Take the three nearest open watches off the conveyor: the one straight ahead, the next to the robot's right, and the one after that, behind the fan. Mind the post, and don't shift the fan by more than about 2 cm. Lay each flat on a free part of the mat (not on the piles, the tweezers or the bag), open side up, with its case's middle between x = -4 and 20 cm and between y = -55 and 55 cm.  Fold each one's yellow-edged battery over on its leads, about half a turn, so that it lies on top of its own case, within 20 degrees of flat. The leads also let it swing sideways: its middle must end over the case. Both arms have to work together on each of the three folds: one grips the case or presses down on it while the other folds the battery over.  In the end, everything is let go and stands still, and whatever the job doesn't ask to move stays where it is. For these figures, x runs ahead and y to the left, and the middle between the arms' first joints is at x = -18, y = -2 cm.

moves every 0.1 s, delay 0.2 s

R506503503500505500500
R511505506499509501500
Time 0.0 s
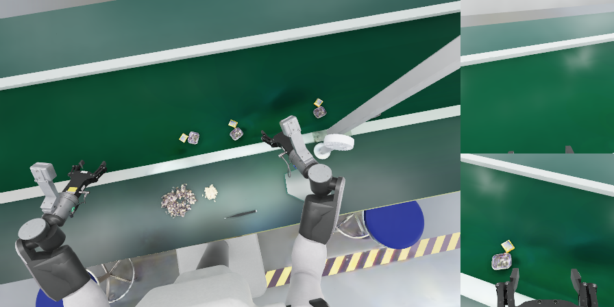C579 R540699313464558573588497547070e559692192 L385702283507560580600498493071e410690160

R520509511498518502500
R530513516498526502500
R531516517497529503500
R533517518497530503500
R532516520498531504500
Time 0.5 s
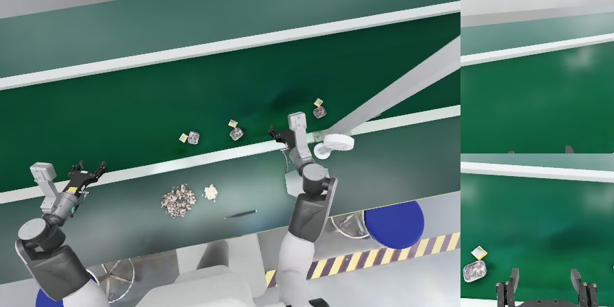C579 R552704318488561579598498517070e548694194 L385702283507560580600498493071e410690160

R532516520497531505500
R530516520497531505500e460487539
R531515521498531504500e480487539
R532517521497530503500
R533517521497530503500
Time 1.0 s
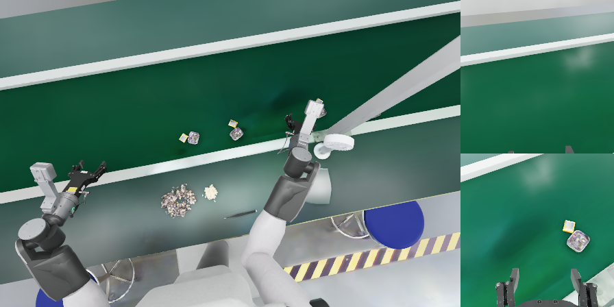C579 R572713327530565570592501460070e524691210 L385702283507560580600498493071e410690160

R530517522498530503500
R530517521498529503500
R523520520498522504500e517474545
R521521518499516503500e529480535
R518517510498508500500
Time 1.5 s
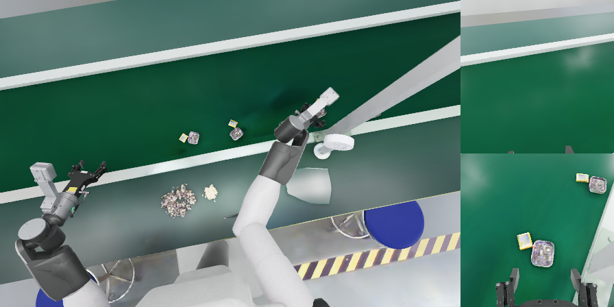C579 R590724336559569541557500418070e520680232 L385702283507560580600498493071e410690160

R508513506
R503507502
R501503501
hold
hold
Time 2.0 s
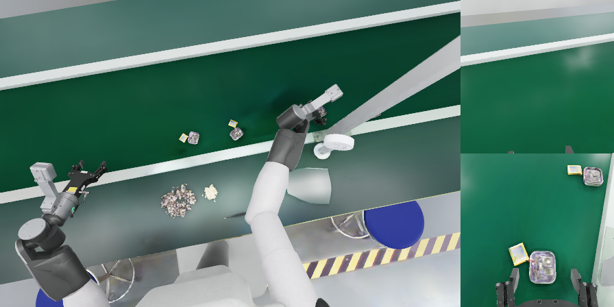C579 R596730339562571534548499412070e528675241 L385702283507560580600498493071e410690160

hold
R499503501501500500489
R498506500501501500489
R500512500500501500493
R501517500
R503513501
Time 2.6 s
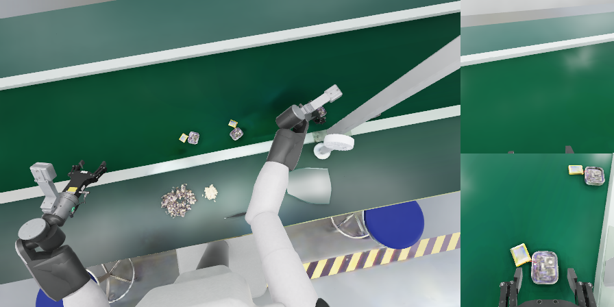C579 R595731340562570534548501412061e528675241 L385702283507560580600498493071e410690160

R502508501e511502500
R502503501500500500466e509502499
R503501499499499499466
R501501499499500500477
R500501499499500500487
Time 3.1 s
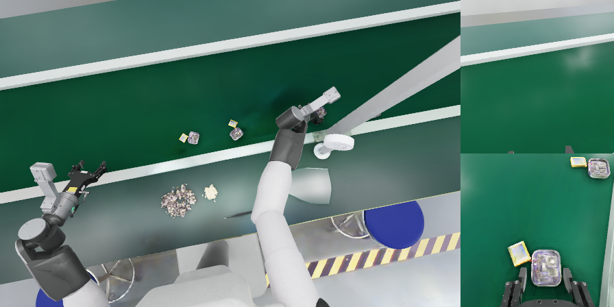C579 R596736341562571534547501412045e532675242 L385702283507560580600498493071e410690160

R500501499500500500487
R500501499500500500487
hold
hold
hold
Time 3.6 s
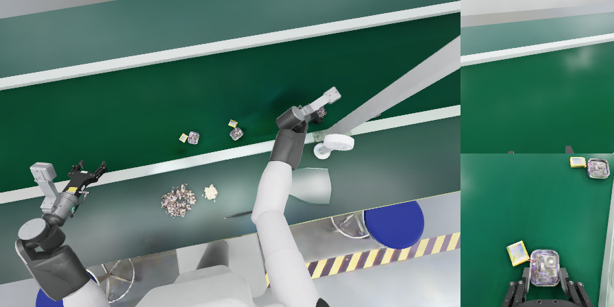C579 R596736340562571534547500412040e532675242 L385702283507560580600498493071e410690159

hold
R499495500 L507501500500503500481
R499489500 L514502499501505499481
R496478498500497500490 L528505498502511499480
R492471496501494500490 L539507497502515499490
R479475486502486499490 L545509496501517498486
R467481477501479499490e496536447 L548509496502518498491
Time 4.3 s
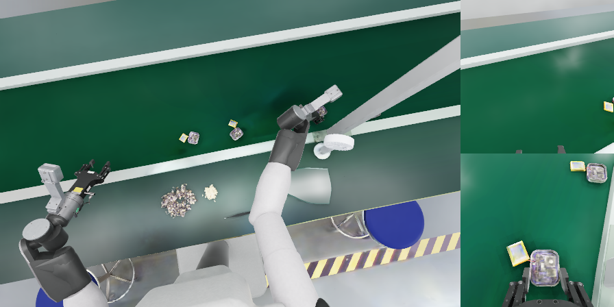C579 R595731339561571535550499414040e531677238 L393702283517557580598497482047e409689157

R458491467500473499490e509539433 L548509496502519498487
R457492465500469498490 L548510495502519498491
R456494461500469498490 L547509496502518499487
R455493461500469498490 L548509496502518498491
R455494461500468498490e555507438 L548508497502519498487
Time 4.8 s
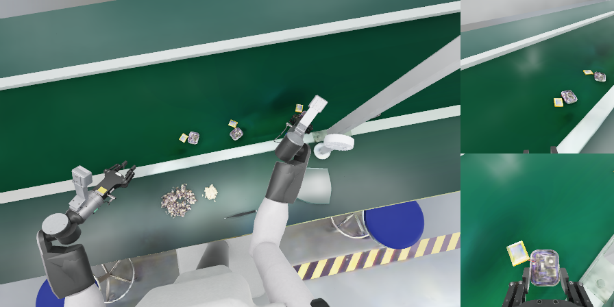C579 R577724329541572556580501440040e530691215 L415706281542553574588496453030e406688155

R455494462500468498490e564498445 L547508497502519498491
R457495461500468497490 L547507497503518499489
R454495461500468498490 L547507497503518499494
R454494461500468498490 L548508497502519498490
R454494462500467498490 L548508497502519498494
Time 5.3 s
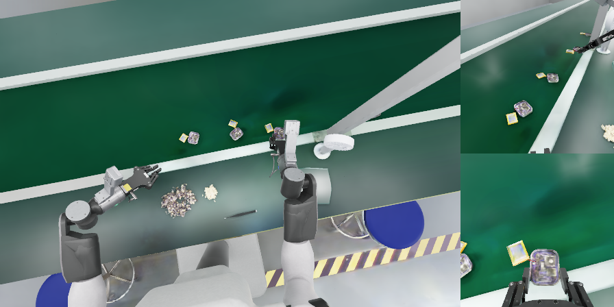C579 R549720309499570571600502500040e558692186 L443710279567548556565497424008e403687161

R454495463500467498490 L548507498503518498500e491498528
R454495463500468498490 L548506498503518498500e491496531
R453494463500468498490 L545509498502517500500
R453494463500468498490 L545507500502515499500
R462495470500473498490 L543505504502509499500
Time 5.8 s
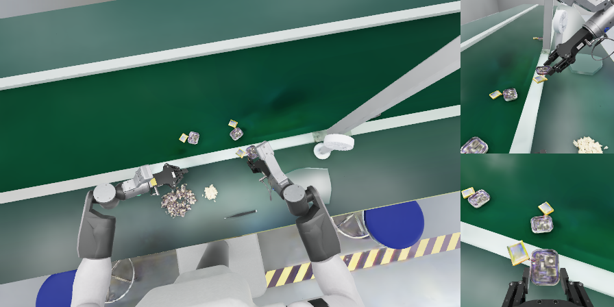C579 R526717292463570561587501550040e583679179 L465713277583543535540499408000e401687173

R470495477501479499490 L539505507501505500500e507500522
R483495489501488500490 L528504505e502498516
R492497496501495500490 L517504504
R497497501 L509501502
R499498501 L504500501
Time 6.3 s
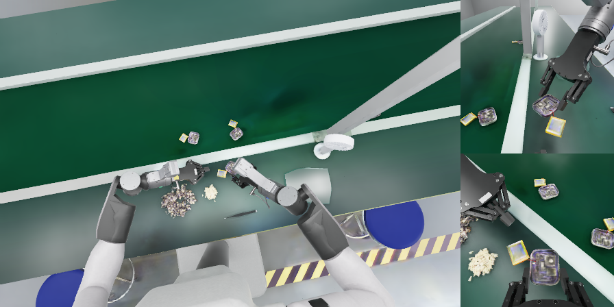C579 R508715278442571541558501581040e595668187 L485717279588542523525500403000e405688185

R500498502
R500498501
R500498501
R500498501
R500498501
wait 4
L508499503
L516498506
L521497506
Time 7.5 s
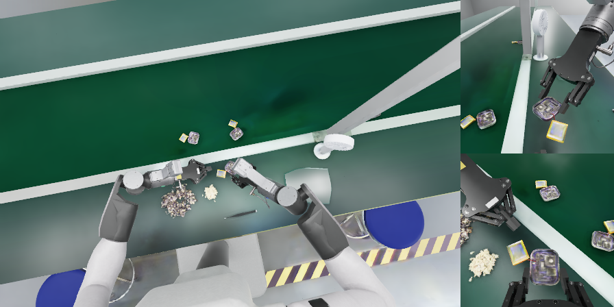C579 R508714278442571541558501582040e595668187 L487717280588542523525501403000e406688186

L521498506
L512499497
L504499488
L499501486
L499501488e492499491
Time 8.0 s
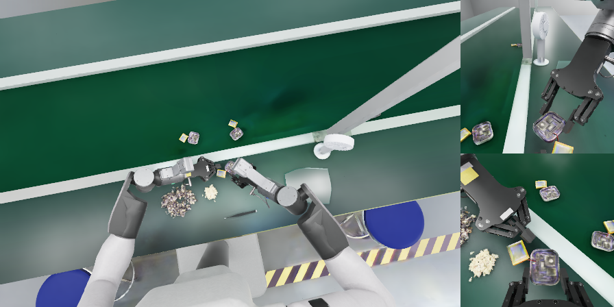C579 R508714278442571541558500582040e595668187 L495716281588542523525501403000e410689189

L499501494e493498496
L499501497
L495505503
L490508507
L489517503
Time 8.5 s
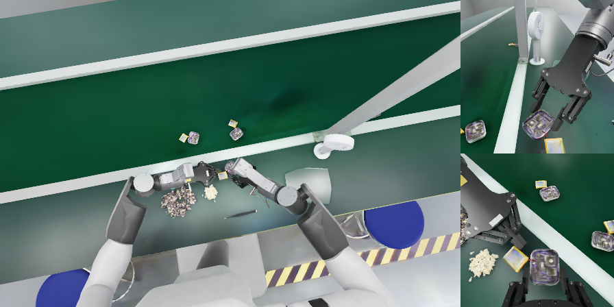C579 R508714278442571541558500582040e595668187 L495716278588542523525501403000e408689186

L491523498
L506517481
L520508467
L518490474
L506479490
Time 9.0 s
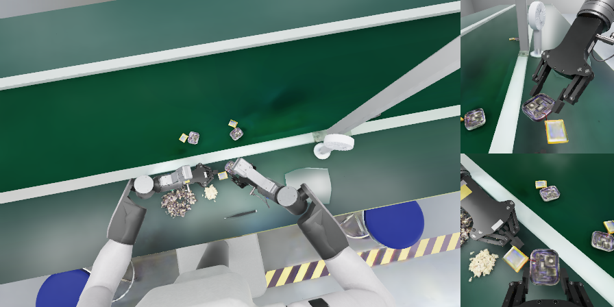C579 R508714278442571541558500582040e595668187 L494723275587542524526501403000e407689184

L498473499
L497473498
L501475504
L506476510
L510482515
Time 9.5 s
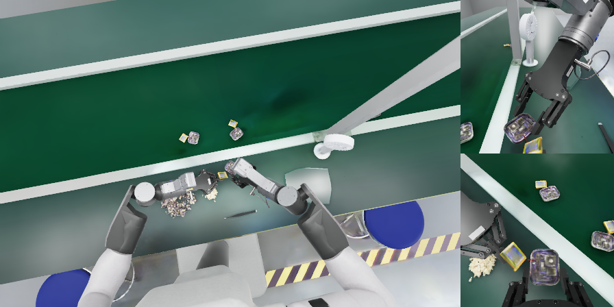C579 R508714278442571541558500582040e595668187 L497713270587543523525500403000e407689181

L513488517
L512497516
L511500514
L509507512
L508511511
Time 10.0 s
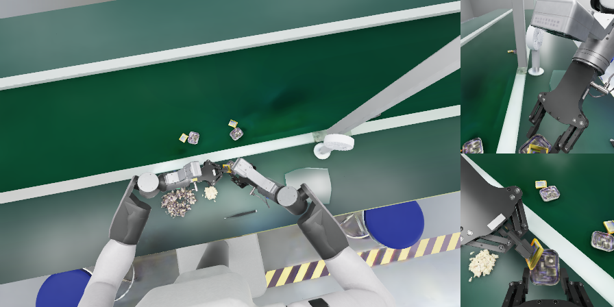C579 R508714278442571541558500582040e595668187 L502707278588542523525501403000e410689188

L505510507
L503506504
L500497501
L498491500
L484487496
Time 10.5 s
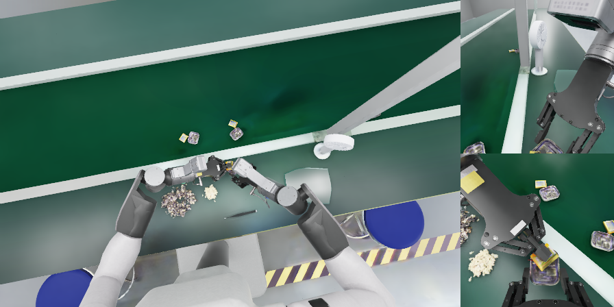C579 R508714278442571541558500582040e595668187 L505711282588542523525501403000e413689192

L471487493
L457494491
L451498488
L455501489
L464501491
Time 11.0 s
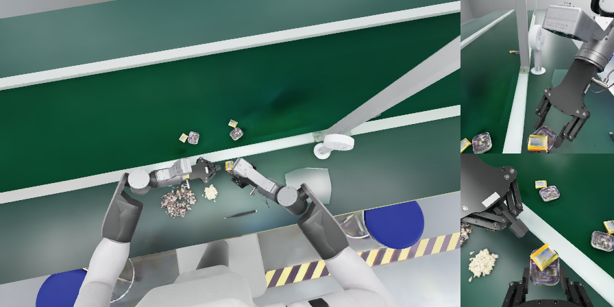C579 R508714278442571541558500582040e595668187 L493705278588542523525501403000e406688188

L481501495
L493501498e491496497
Le494497499
hold
hold
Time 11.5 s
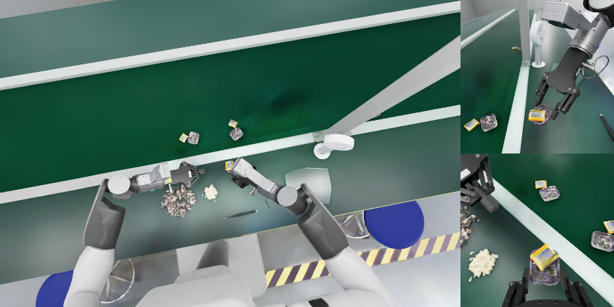C579 R508714278442571541558500582040e596668187 L481706276588542523525500403000e398685183

hold
R506504500
R512509500
R527520500
R538526500
R539530499
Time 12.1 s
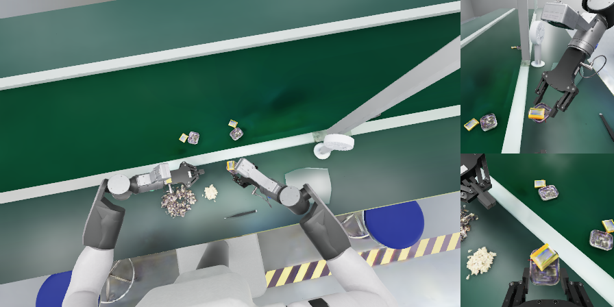C579 R510716278441569541557500582040e596666186 L481706275588542523525501403000e398685183

R534530498
R522526498
R512523499
R504517498
R501511499
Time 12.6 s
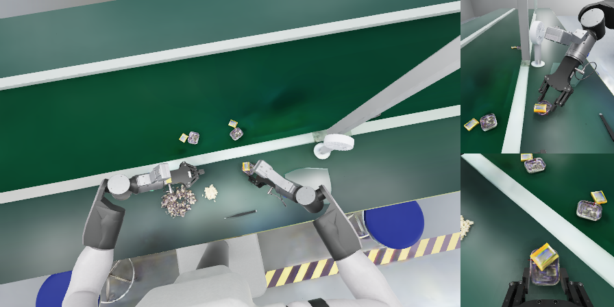C579 R524728279442570541558500582040e599662182 L481706275588542523525500403000e398685183

R501506500499500500516
R501503500500500500516
R501501500500500499513
R501502499
R501502499
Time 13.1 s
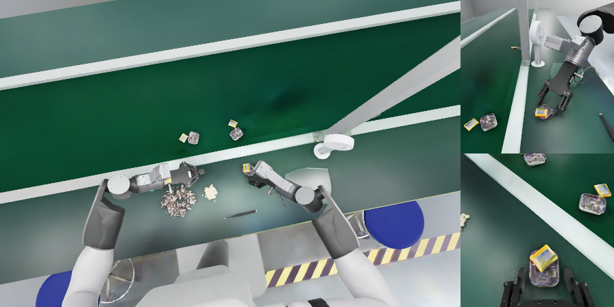C579 R524731278442570541557501582054e599663182 L481706275588542523525500403000e398685183

R501502500
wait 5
R500494500500500500508
R500487500500500500508
R497479507500502501510
R495476515500503501506
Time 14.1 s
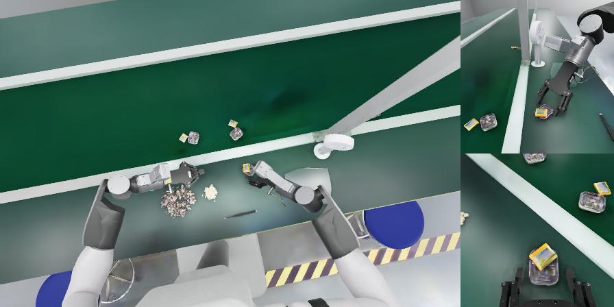C579 R525730278442571540558500582060e598663183 L481706275588542523525500403000e398685183

R488481537501507500505
R483489553502511500500
R476495562502513501500
R475498565502514502500
R476503556502510502500
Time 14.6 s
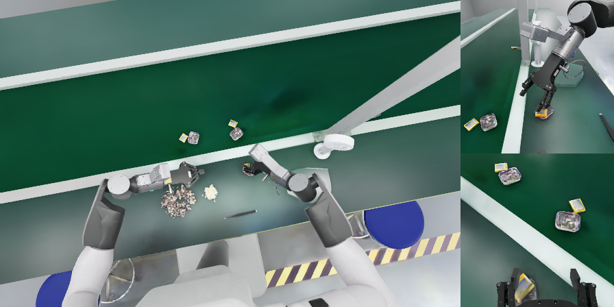C579 R521725293450572547568500573068e593670192 L481706275588542523525500403000e398685183

R479509545501507502500
R486512527500504501500e474515518
R490511514e483509508
R494506504
R497501501
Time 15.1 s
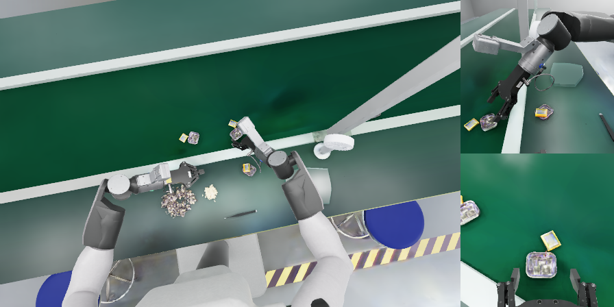C579 R514729315457571555578499563068e578682206 L481706275588542523525500403000e398685183

R498499500
R498500500
R498500499
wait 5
R499504500
R498507501
R497513503
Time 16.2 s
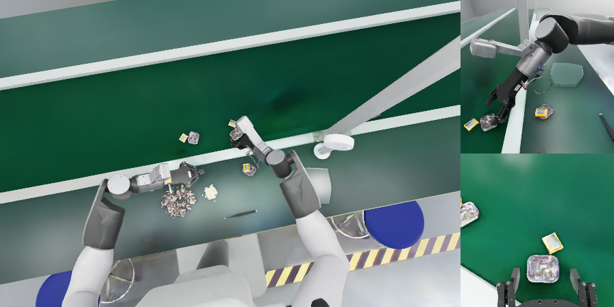C579 R512730316456571555578500563068e576683207 L481706275588542523525500403000e398685183

R495515505
R496512505
R498508504
R500503503501501500466
R501501501501501500466
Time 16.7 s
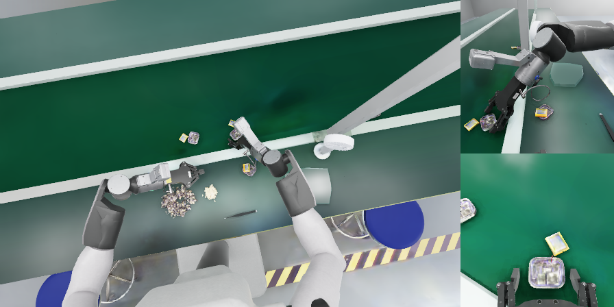C579 R510736317456571555578500563068e574684208 L481706275588542523525500403000e398685183

R501501500500500500477
R501501500500500500487
R501501500500500500487
R501501500500500499487
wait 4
R501495500
R501488500
R500476497500497501490
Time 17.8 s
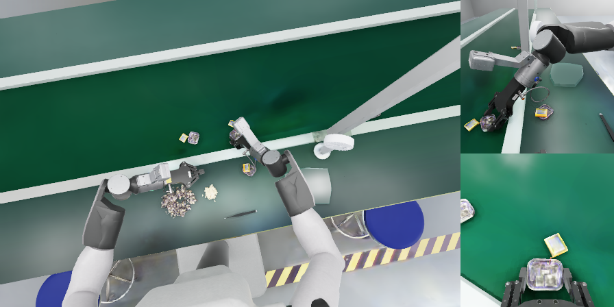C579 R510736317456571555578500563049e574684208 L481706275588542523525500403000e398685183

R498467493501494501490
R498469479501485501490 Le492495502
R495475465501477501490 Le491495503
R499483455501472499490 L502505503500503500500
R497486449500468499490 L505507507500505499500
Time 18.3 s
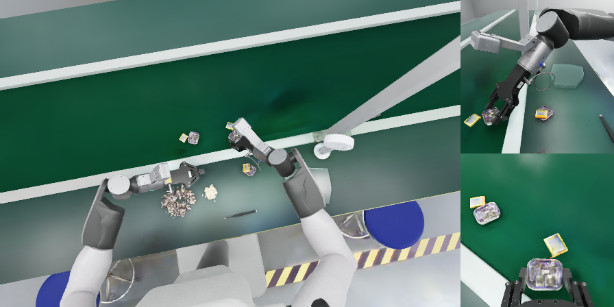C579 R509726312449570549570501571049e580680208 L481705276588542523525500403000e397684183

R499487448500467499490 L510512514499508500500
R499486449501468499490 L513516518499511500500
R498486455501471499490 L514516521500512500500e508485549
R497487459500473500490e507487507 L513516521500512500500e509481550
R498490473501482500490e503492505 L508514517500509501500
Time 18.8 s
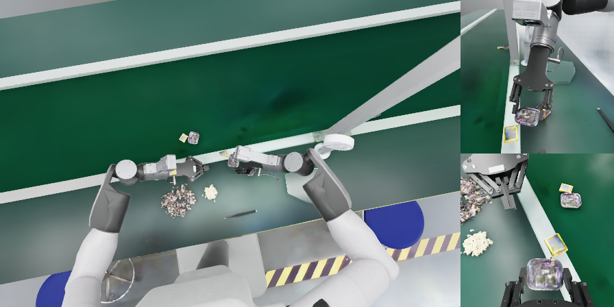C579 R507718284430571511516500599049e597663210 L486711280591541509510500401000e400683195

R498494487501490500490 L506509513500506500500
R498496493500495501490 L502504507
R498497499 L500501505e496493507
R499498500 L498500502e493494503
L497501502
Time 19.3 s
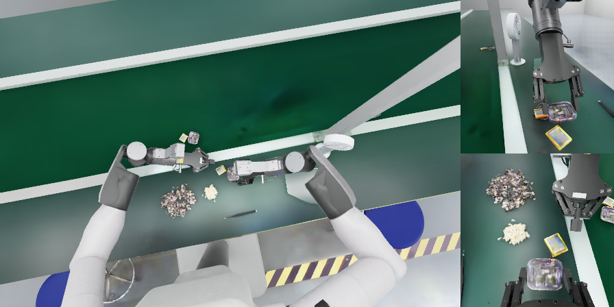C579 R506715274430571495493500600049e598660212 L489716285591541498497500400000e405678210

R499498500 L498500502
R499498500 L498500502
L498500501
hold
hold
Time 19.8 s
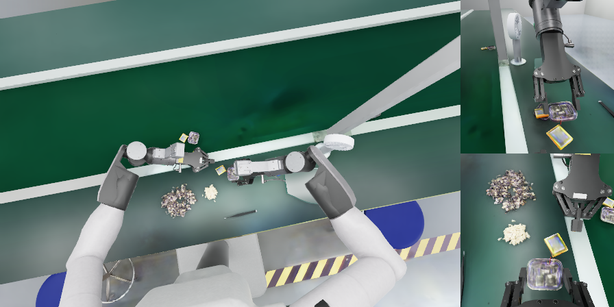C579 R506715274429570495493500600049e598660212 L489716286591541498498500400000e404677210

hold
hold
L511500500
L523501500
L530500498
L530500498e508498508
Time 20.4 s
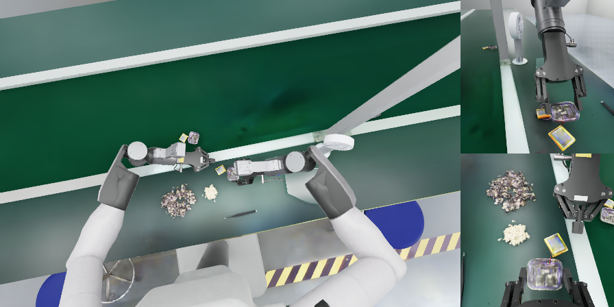C579 R506715274429570495493500600049e598660212 L490716286591542499498500400000e404677211

L513500493e496497502
L497502487
L490502488
L493502489
L495501490
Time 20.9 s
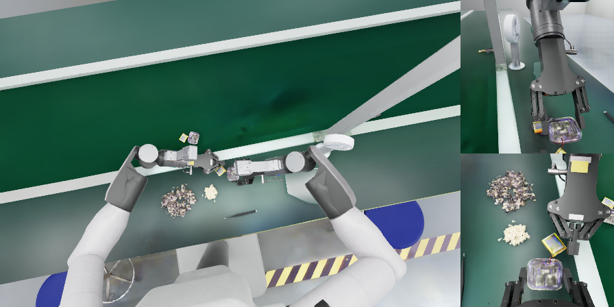C579 R506715274429570494493500600049e598660212 L498716283591541498498501400000e405676211

L496501489e486496494
L498500493e489495498
L498502497
L497504504
L493508509
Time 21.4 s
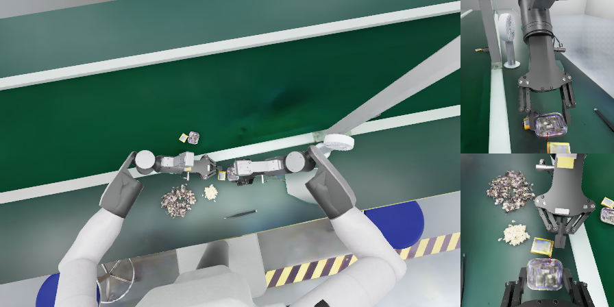C579 R506715274429570494493500600049e598660212 L496716279591541498498500400000e400676208

L492517506
L493523501
L498517481
L504507464
L504492473e481499483
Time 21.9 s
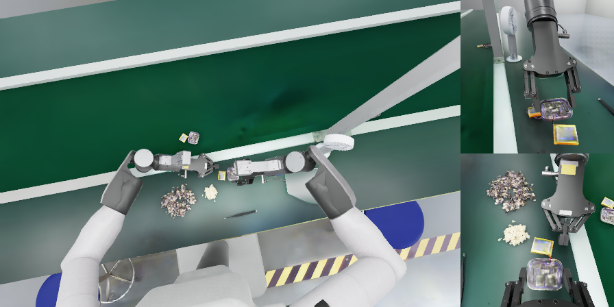C579 R506715274429570494493500600049e598660212 L493722280591541499498501400000e401676209

L502480489e486493496
L499473500
L498472500
L506475501
L514478501
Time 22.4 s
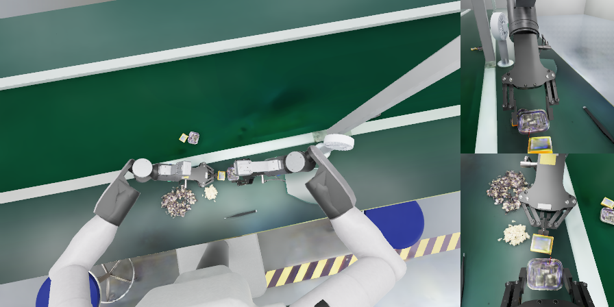C579 R506715274429570495493500600049e598660212 L494716272591541498498500400000e395675204

L521485501
L523492502
L520498500
L516501500
L513507501
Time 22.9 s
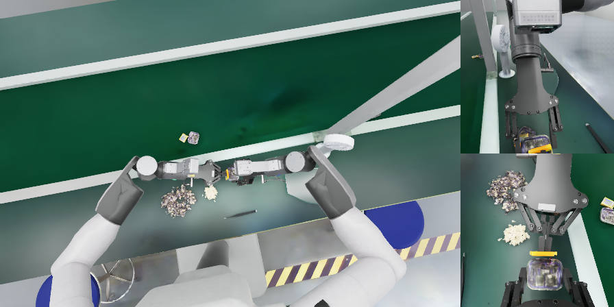C579 R506715274429570495493500600049e598660212 L501708273591541498498500400000e396675206

L512510501
L509509500
L506506499
L502498499
L499492499
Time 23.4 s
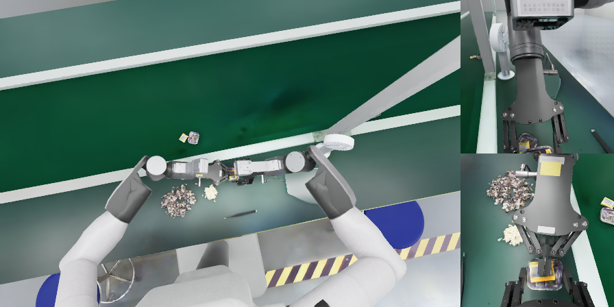C579 R506715274429570495493500600049e598660212 L508711274591541498498500400000e400676208

L485488500
L471487502
L457493503
L450496503
L455500503
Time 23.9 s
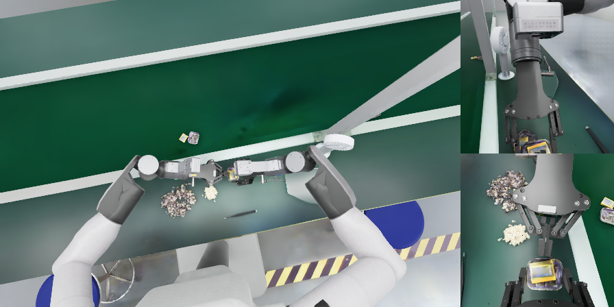C579 R506714274429570495493500600049e598660212 L500707273591541498497500400000e396674206

L463501502
L480501501
L493502501
L500500499
hold
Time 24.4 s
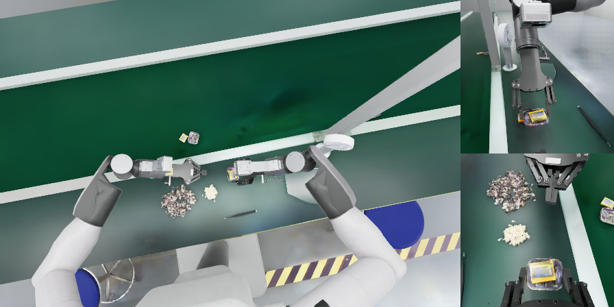C579 R506714274429570495493500600049e598660212 L483706274591542498498500400000e387671202

R501503495500501500490
R503506491500502500490
R507513479500504499490
R510518471499506499490
R512523462498506499490
R512525461498507499490
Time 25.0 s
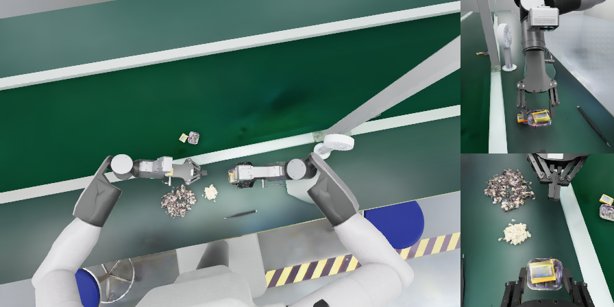C579 R507717270428570500498498600049e601657207 L483706274591541498498500400000e387671202

R510525466497505499490
R508524472497503499490
R505520485
R502517492
R501512497
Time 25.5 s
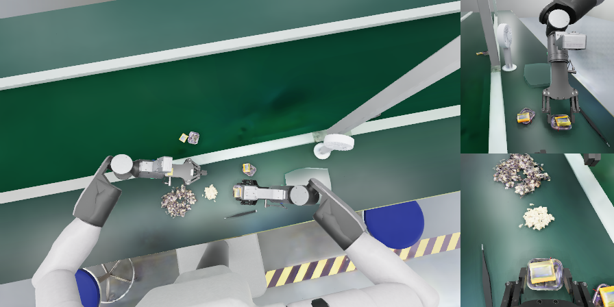C579 R511726258429570506508499600049e607649197 L483706274591541498498500400000e387671202

R500507499
R500504499500500500516
R500502498500500500516
R500501498500500500513
R500501498
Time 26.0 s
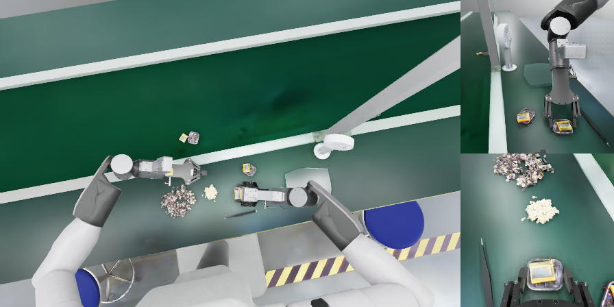C579 R512731256429570506508500600056e606651196 L483706274591541498498500400000e387671202

hold
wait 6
R500495500
R500490500
R497482505
R494477510
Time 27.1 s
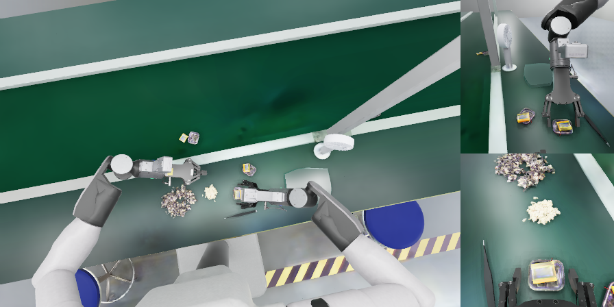C579 R512730256429570506508500600064e606651196 L483706274591541498498500400000e387671202

R483481525500501500500
R474488538501503500500
R464492550502504501505
R461495555502503501505
R459495557502503502500
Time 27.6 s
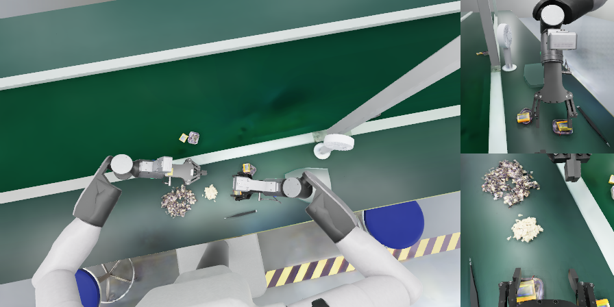C579 R506724263430571506510501599064e603655200 L483706274591541498498500400000e387671202

R459495556501503502500
R459496555501503501500
R459497555501504501500
R460498552501503501500e451513538
R461500550500503500500
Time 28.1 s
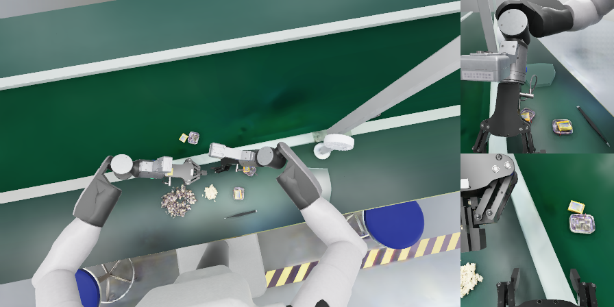C579 R486725292431571512517500599068e582673221 L483706274591541498498500400000e387671202

R466505539
R472510529501501501500
R483513516
R489512506
R496506503
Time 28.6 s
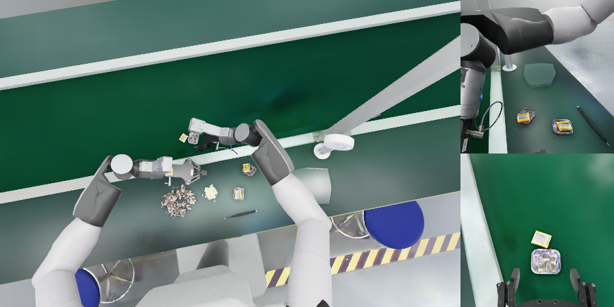C579 R471728311431571515521500598068e562677235 L483706274591541498498500400000e387671202

R498501501
hold
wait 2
R498503501500501500500
R496507502
R494513501
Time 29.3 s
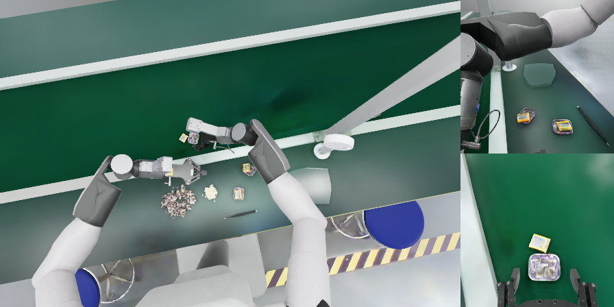C579 R469731312431571515521499598068e559677236 L483706274591541498498500400000e387671202

R493516501
R494512501
R496508501
R498504501500501500466
R499501500500501500467
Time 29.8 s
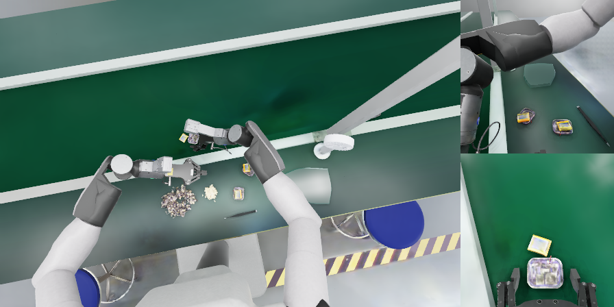C579 R466736313431571516522500598068e556678236 L483706274591541498498500400000e387671202

R500501499499500500477
R500501500499500500486
R500500500500500500486
R500500500500500500486
hold
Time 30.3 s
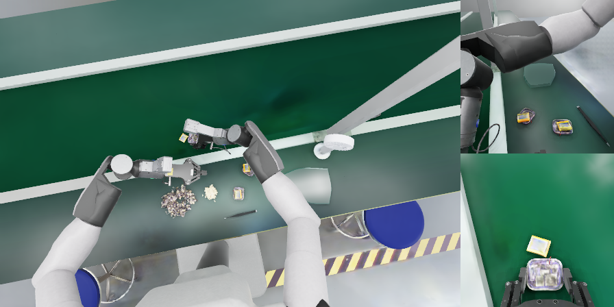C579 R465737313431571516522500597049e555678236 L483706274591541498498500400000e387671202

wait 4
R501494500
R501487500
R504476496
R509467492
R524472477 Le495493504
R536479465501499500490 Le494491504
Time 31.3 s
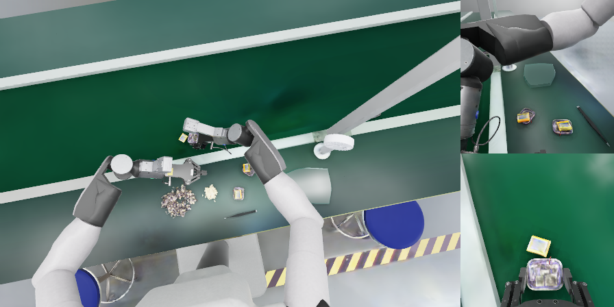C579 R467730311431571515522501597049e559677235 L483706274591541498498500400000e387671202

R545486456500498499490 L501504498500498501500
R548487453 L504505495500496500500
R550489451500498499490 L508512487499494500500
R550490450 L511517482499491500500
R547491453e541477452 L514519477499490500500
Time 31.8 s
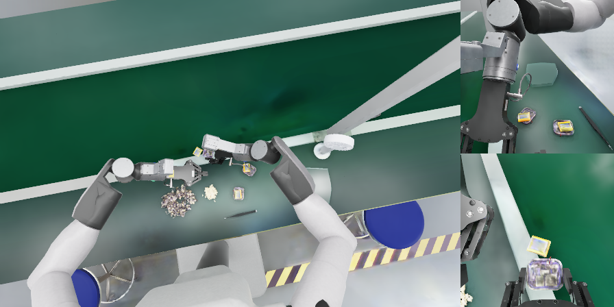C579 R485719293431571514520500598049e580674220 L485707273591542502502501400000e385670200

R543492456500499499490e535473454 L514520475499491500500
R529496468 L511515479499493500500
R518500481 L508511484498495500500
R507500492 L504505492
R502500498 L502503495
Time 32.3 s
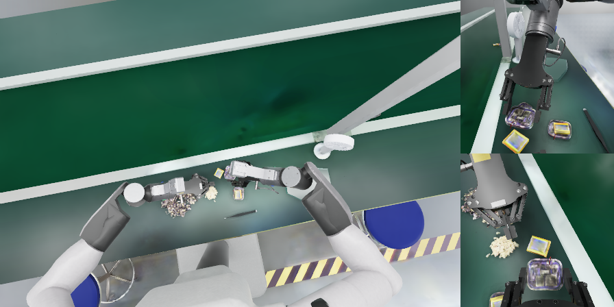C579 R504715274431571513518500598049e598664201 L490715265589543517518501402000e384673189

L501501498
hold
hold
hold
hold
hold
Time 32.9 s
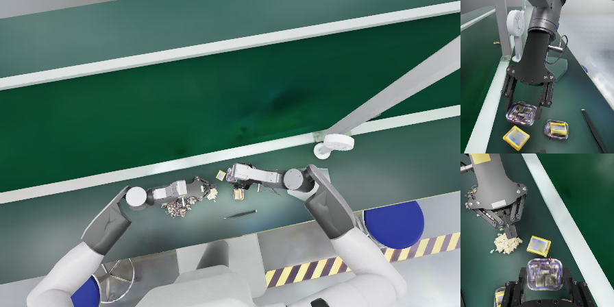C579 R506715272431571513518500598049e599662200 L491716263589543517519500402000e384674187

hold
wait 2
L509500502
L518501504
L524501504
L524501504
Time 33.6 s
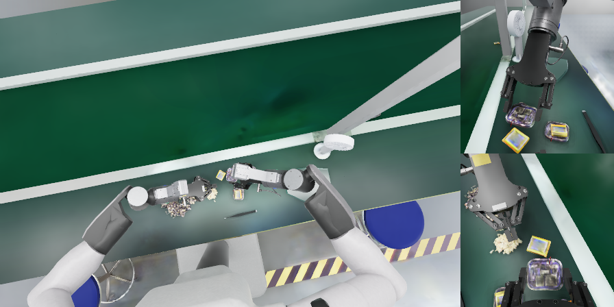C579 R506715273431571513518500598049e599662200 L493716264589543518520500402000e384674188

L511501507
L497500510
L491501510
L493500508
L496501504
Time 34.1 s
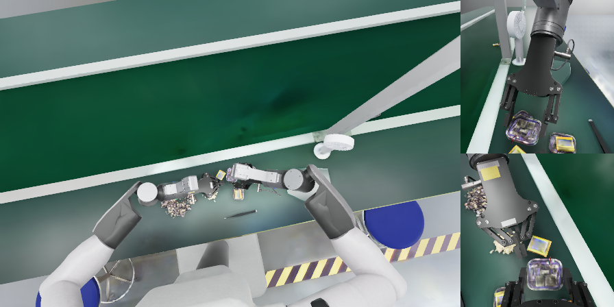C579 R506715273431571513518500598049e599662200 L499717266589542517519499402000e389677192

L498500502
L496504496
L494508491
L493518493
L493525497
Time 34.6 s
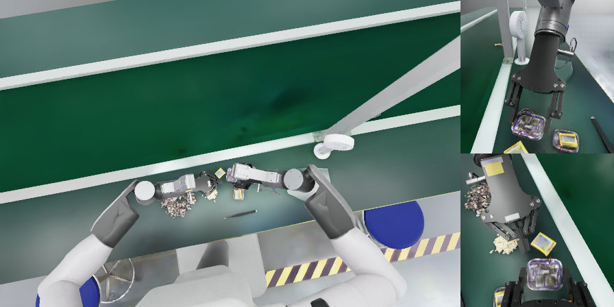C579 R506715273431571513518500598049e599662200 L497717268589542517519500402000e388676192

L494518518
L497507536
L500488530e512503516
L501477512e502500503
L501472501
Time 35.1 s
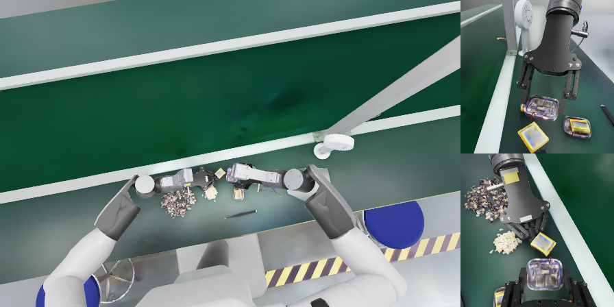C579 R506715273431571513518500598049e599662200 L494724274589543517519499402000e391677195

L497473500
L504475500
L513477498
L520484496
L523490496
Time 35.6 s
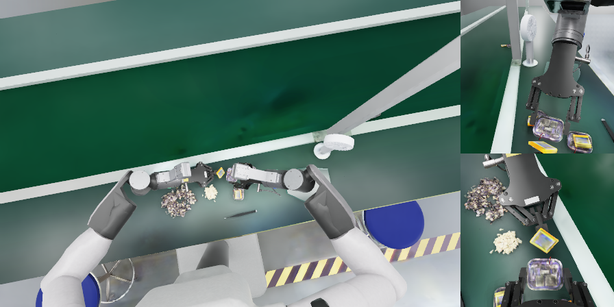C579 R506715273431571513518500598049e599662200 L495712275589543518520499402000e390676196

L521498496
L518500496
L514506497
L513511497
L509511497
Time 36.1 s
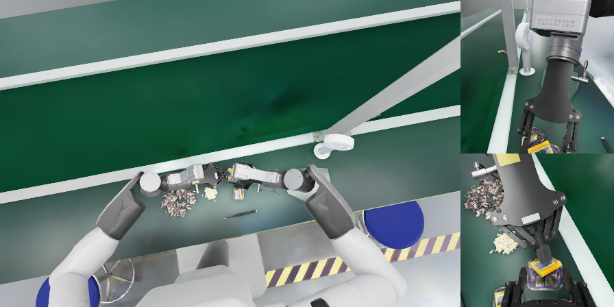C579 R506715273431571513518500598049e599662200 L503708274589542518520500402000e393677198

L505507498
L501499499
L499493499
L485489496
L472487495e483495485
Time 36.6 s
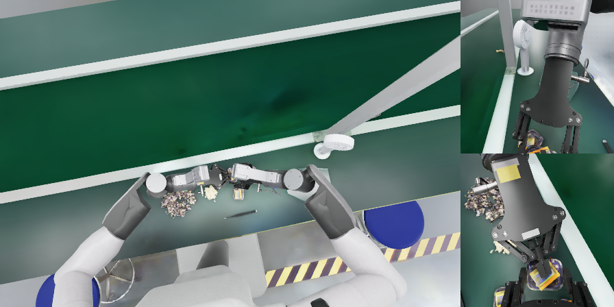C579 R506715273431571513518500598049e599662200 L507710273589542517519500402000e395678198

L458494494e477493478
L451497492
L455501493
L464502494
L481501496
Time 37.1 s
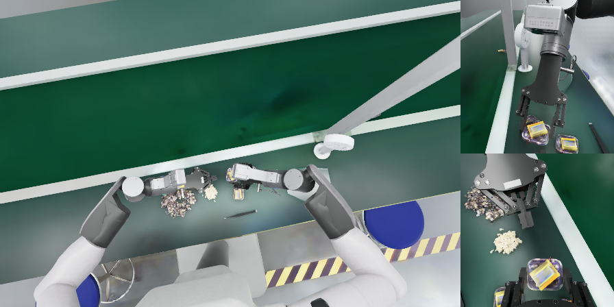C579 R506715273431571513518500598049e599662200 L490706270589542517519500402000e386675191

L493501499
hold
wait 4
R498505501
R496510502
R493520504
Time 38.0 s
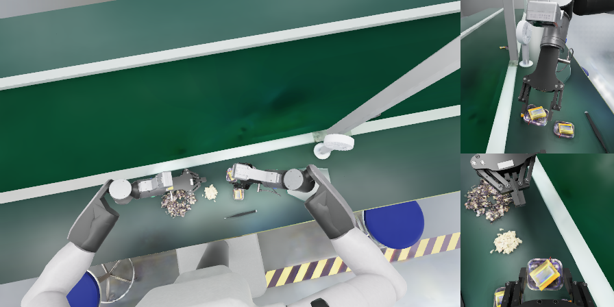C579 R506715273431571513518500598049e599662200 L483706268589543517519500402000e382672187

R490526506
R490527505
R491525505
R495521503
R498517501
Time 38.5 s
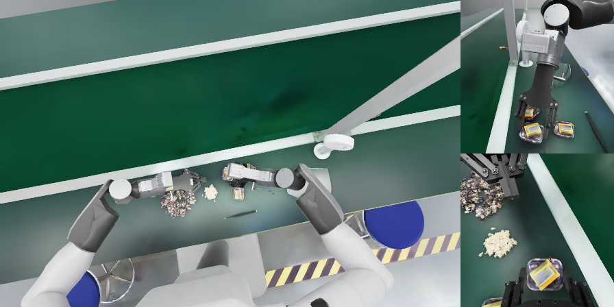C579 R502724274431571513518500598049e595668201 L483706268589543517519500402000e382672187

R501511500
R501508500
R501505500500500499516
R500503500500500499516
R500501501500500500513
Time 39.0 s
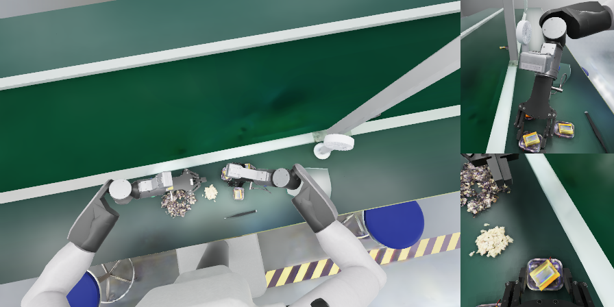C579 R501731275431571513518500598050e593670202 L483706268589543517519500402000e382672187

hold
R501502500
hold
hold
hold
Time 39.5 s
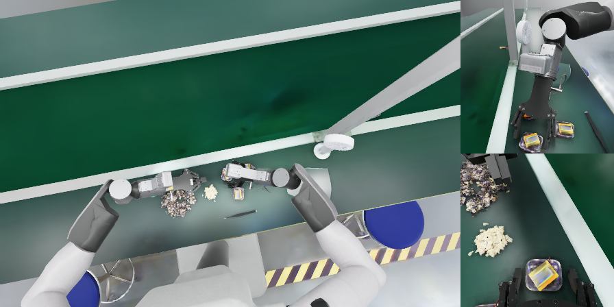C579 R501732275431571513518500598064e593670202 L483706268589543517519500402000e381672187

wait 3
R500495499500500500505 L497499499500500500540
R500491499500500500505 L494498499500500500540
R502480500 L486496498500500500540
R505472500 L480494497500500500540
R510465500 L475493497500500501529
R515462498 L474492496501500501516
R518466498 L475492496
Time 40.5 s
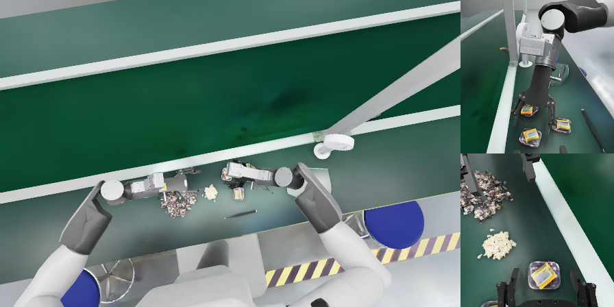C579 R502723275430571512518500598068e595667202 L477704267589542517519499402061e379669185

R519471498 L476493496
R514481498 L483495498
R509489499 L488497499
R504496498 L495499499
R501499499 L497501500
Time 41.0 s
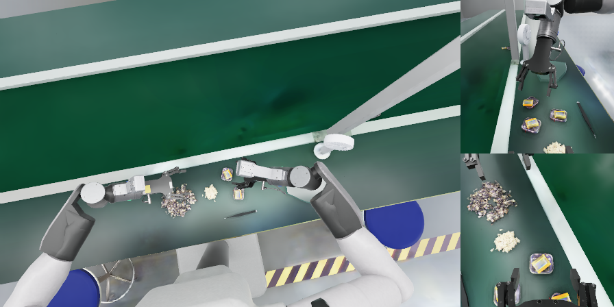C579 R509709274430571513518500598068e601659200 L467700265589542517519500402070e373664180

hold
hold
hold
hold
hold
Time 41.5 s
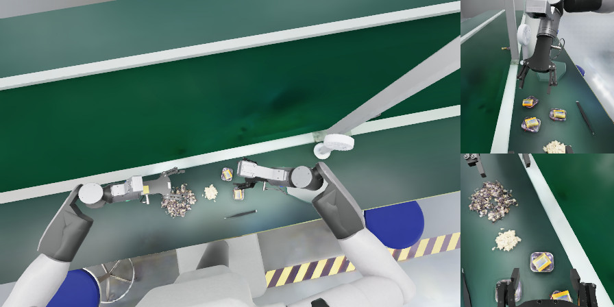C579 R509708274431571513518500598068e602658200 L466700265589542517519500402070e373663180

hold
hold
hold
hold
hold
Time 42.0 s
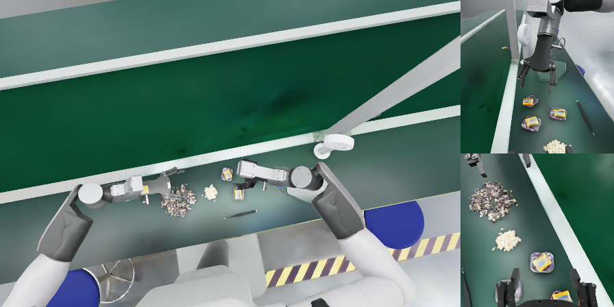C579 R509708273431571513518500598068e602658200 L466700265589542517519500402070e373663180

hold
hold
hold
hold
hold
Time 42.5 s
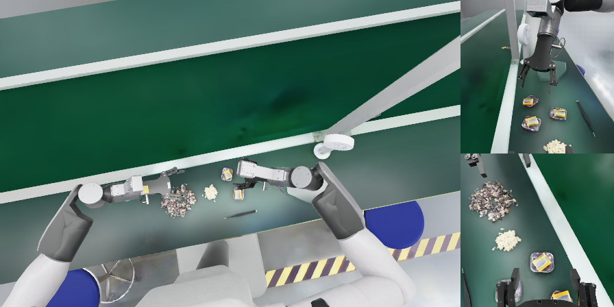C579 R509708273431571513518500598068e602658200 L466700265589542517519500402070e373663180

done
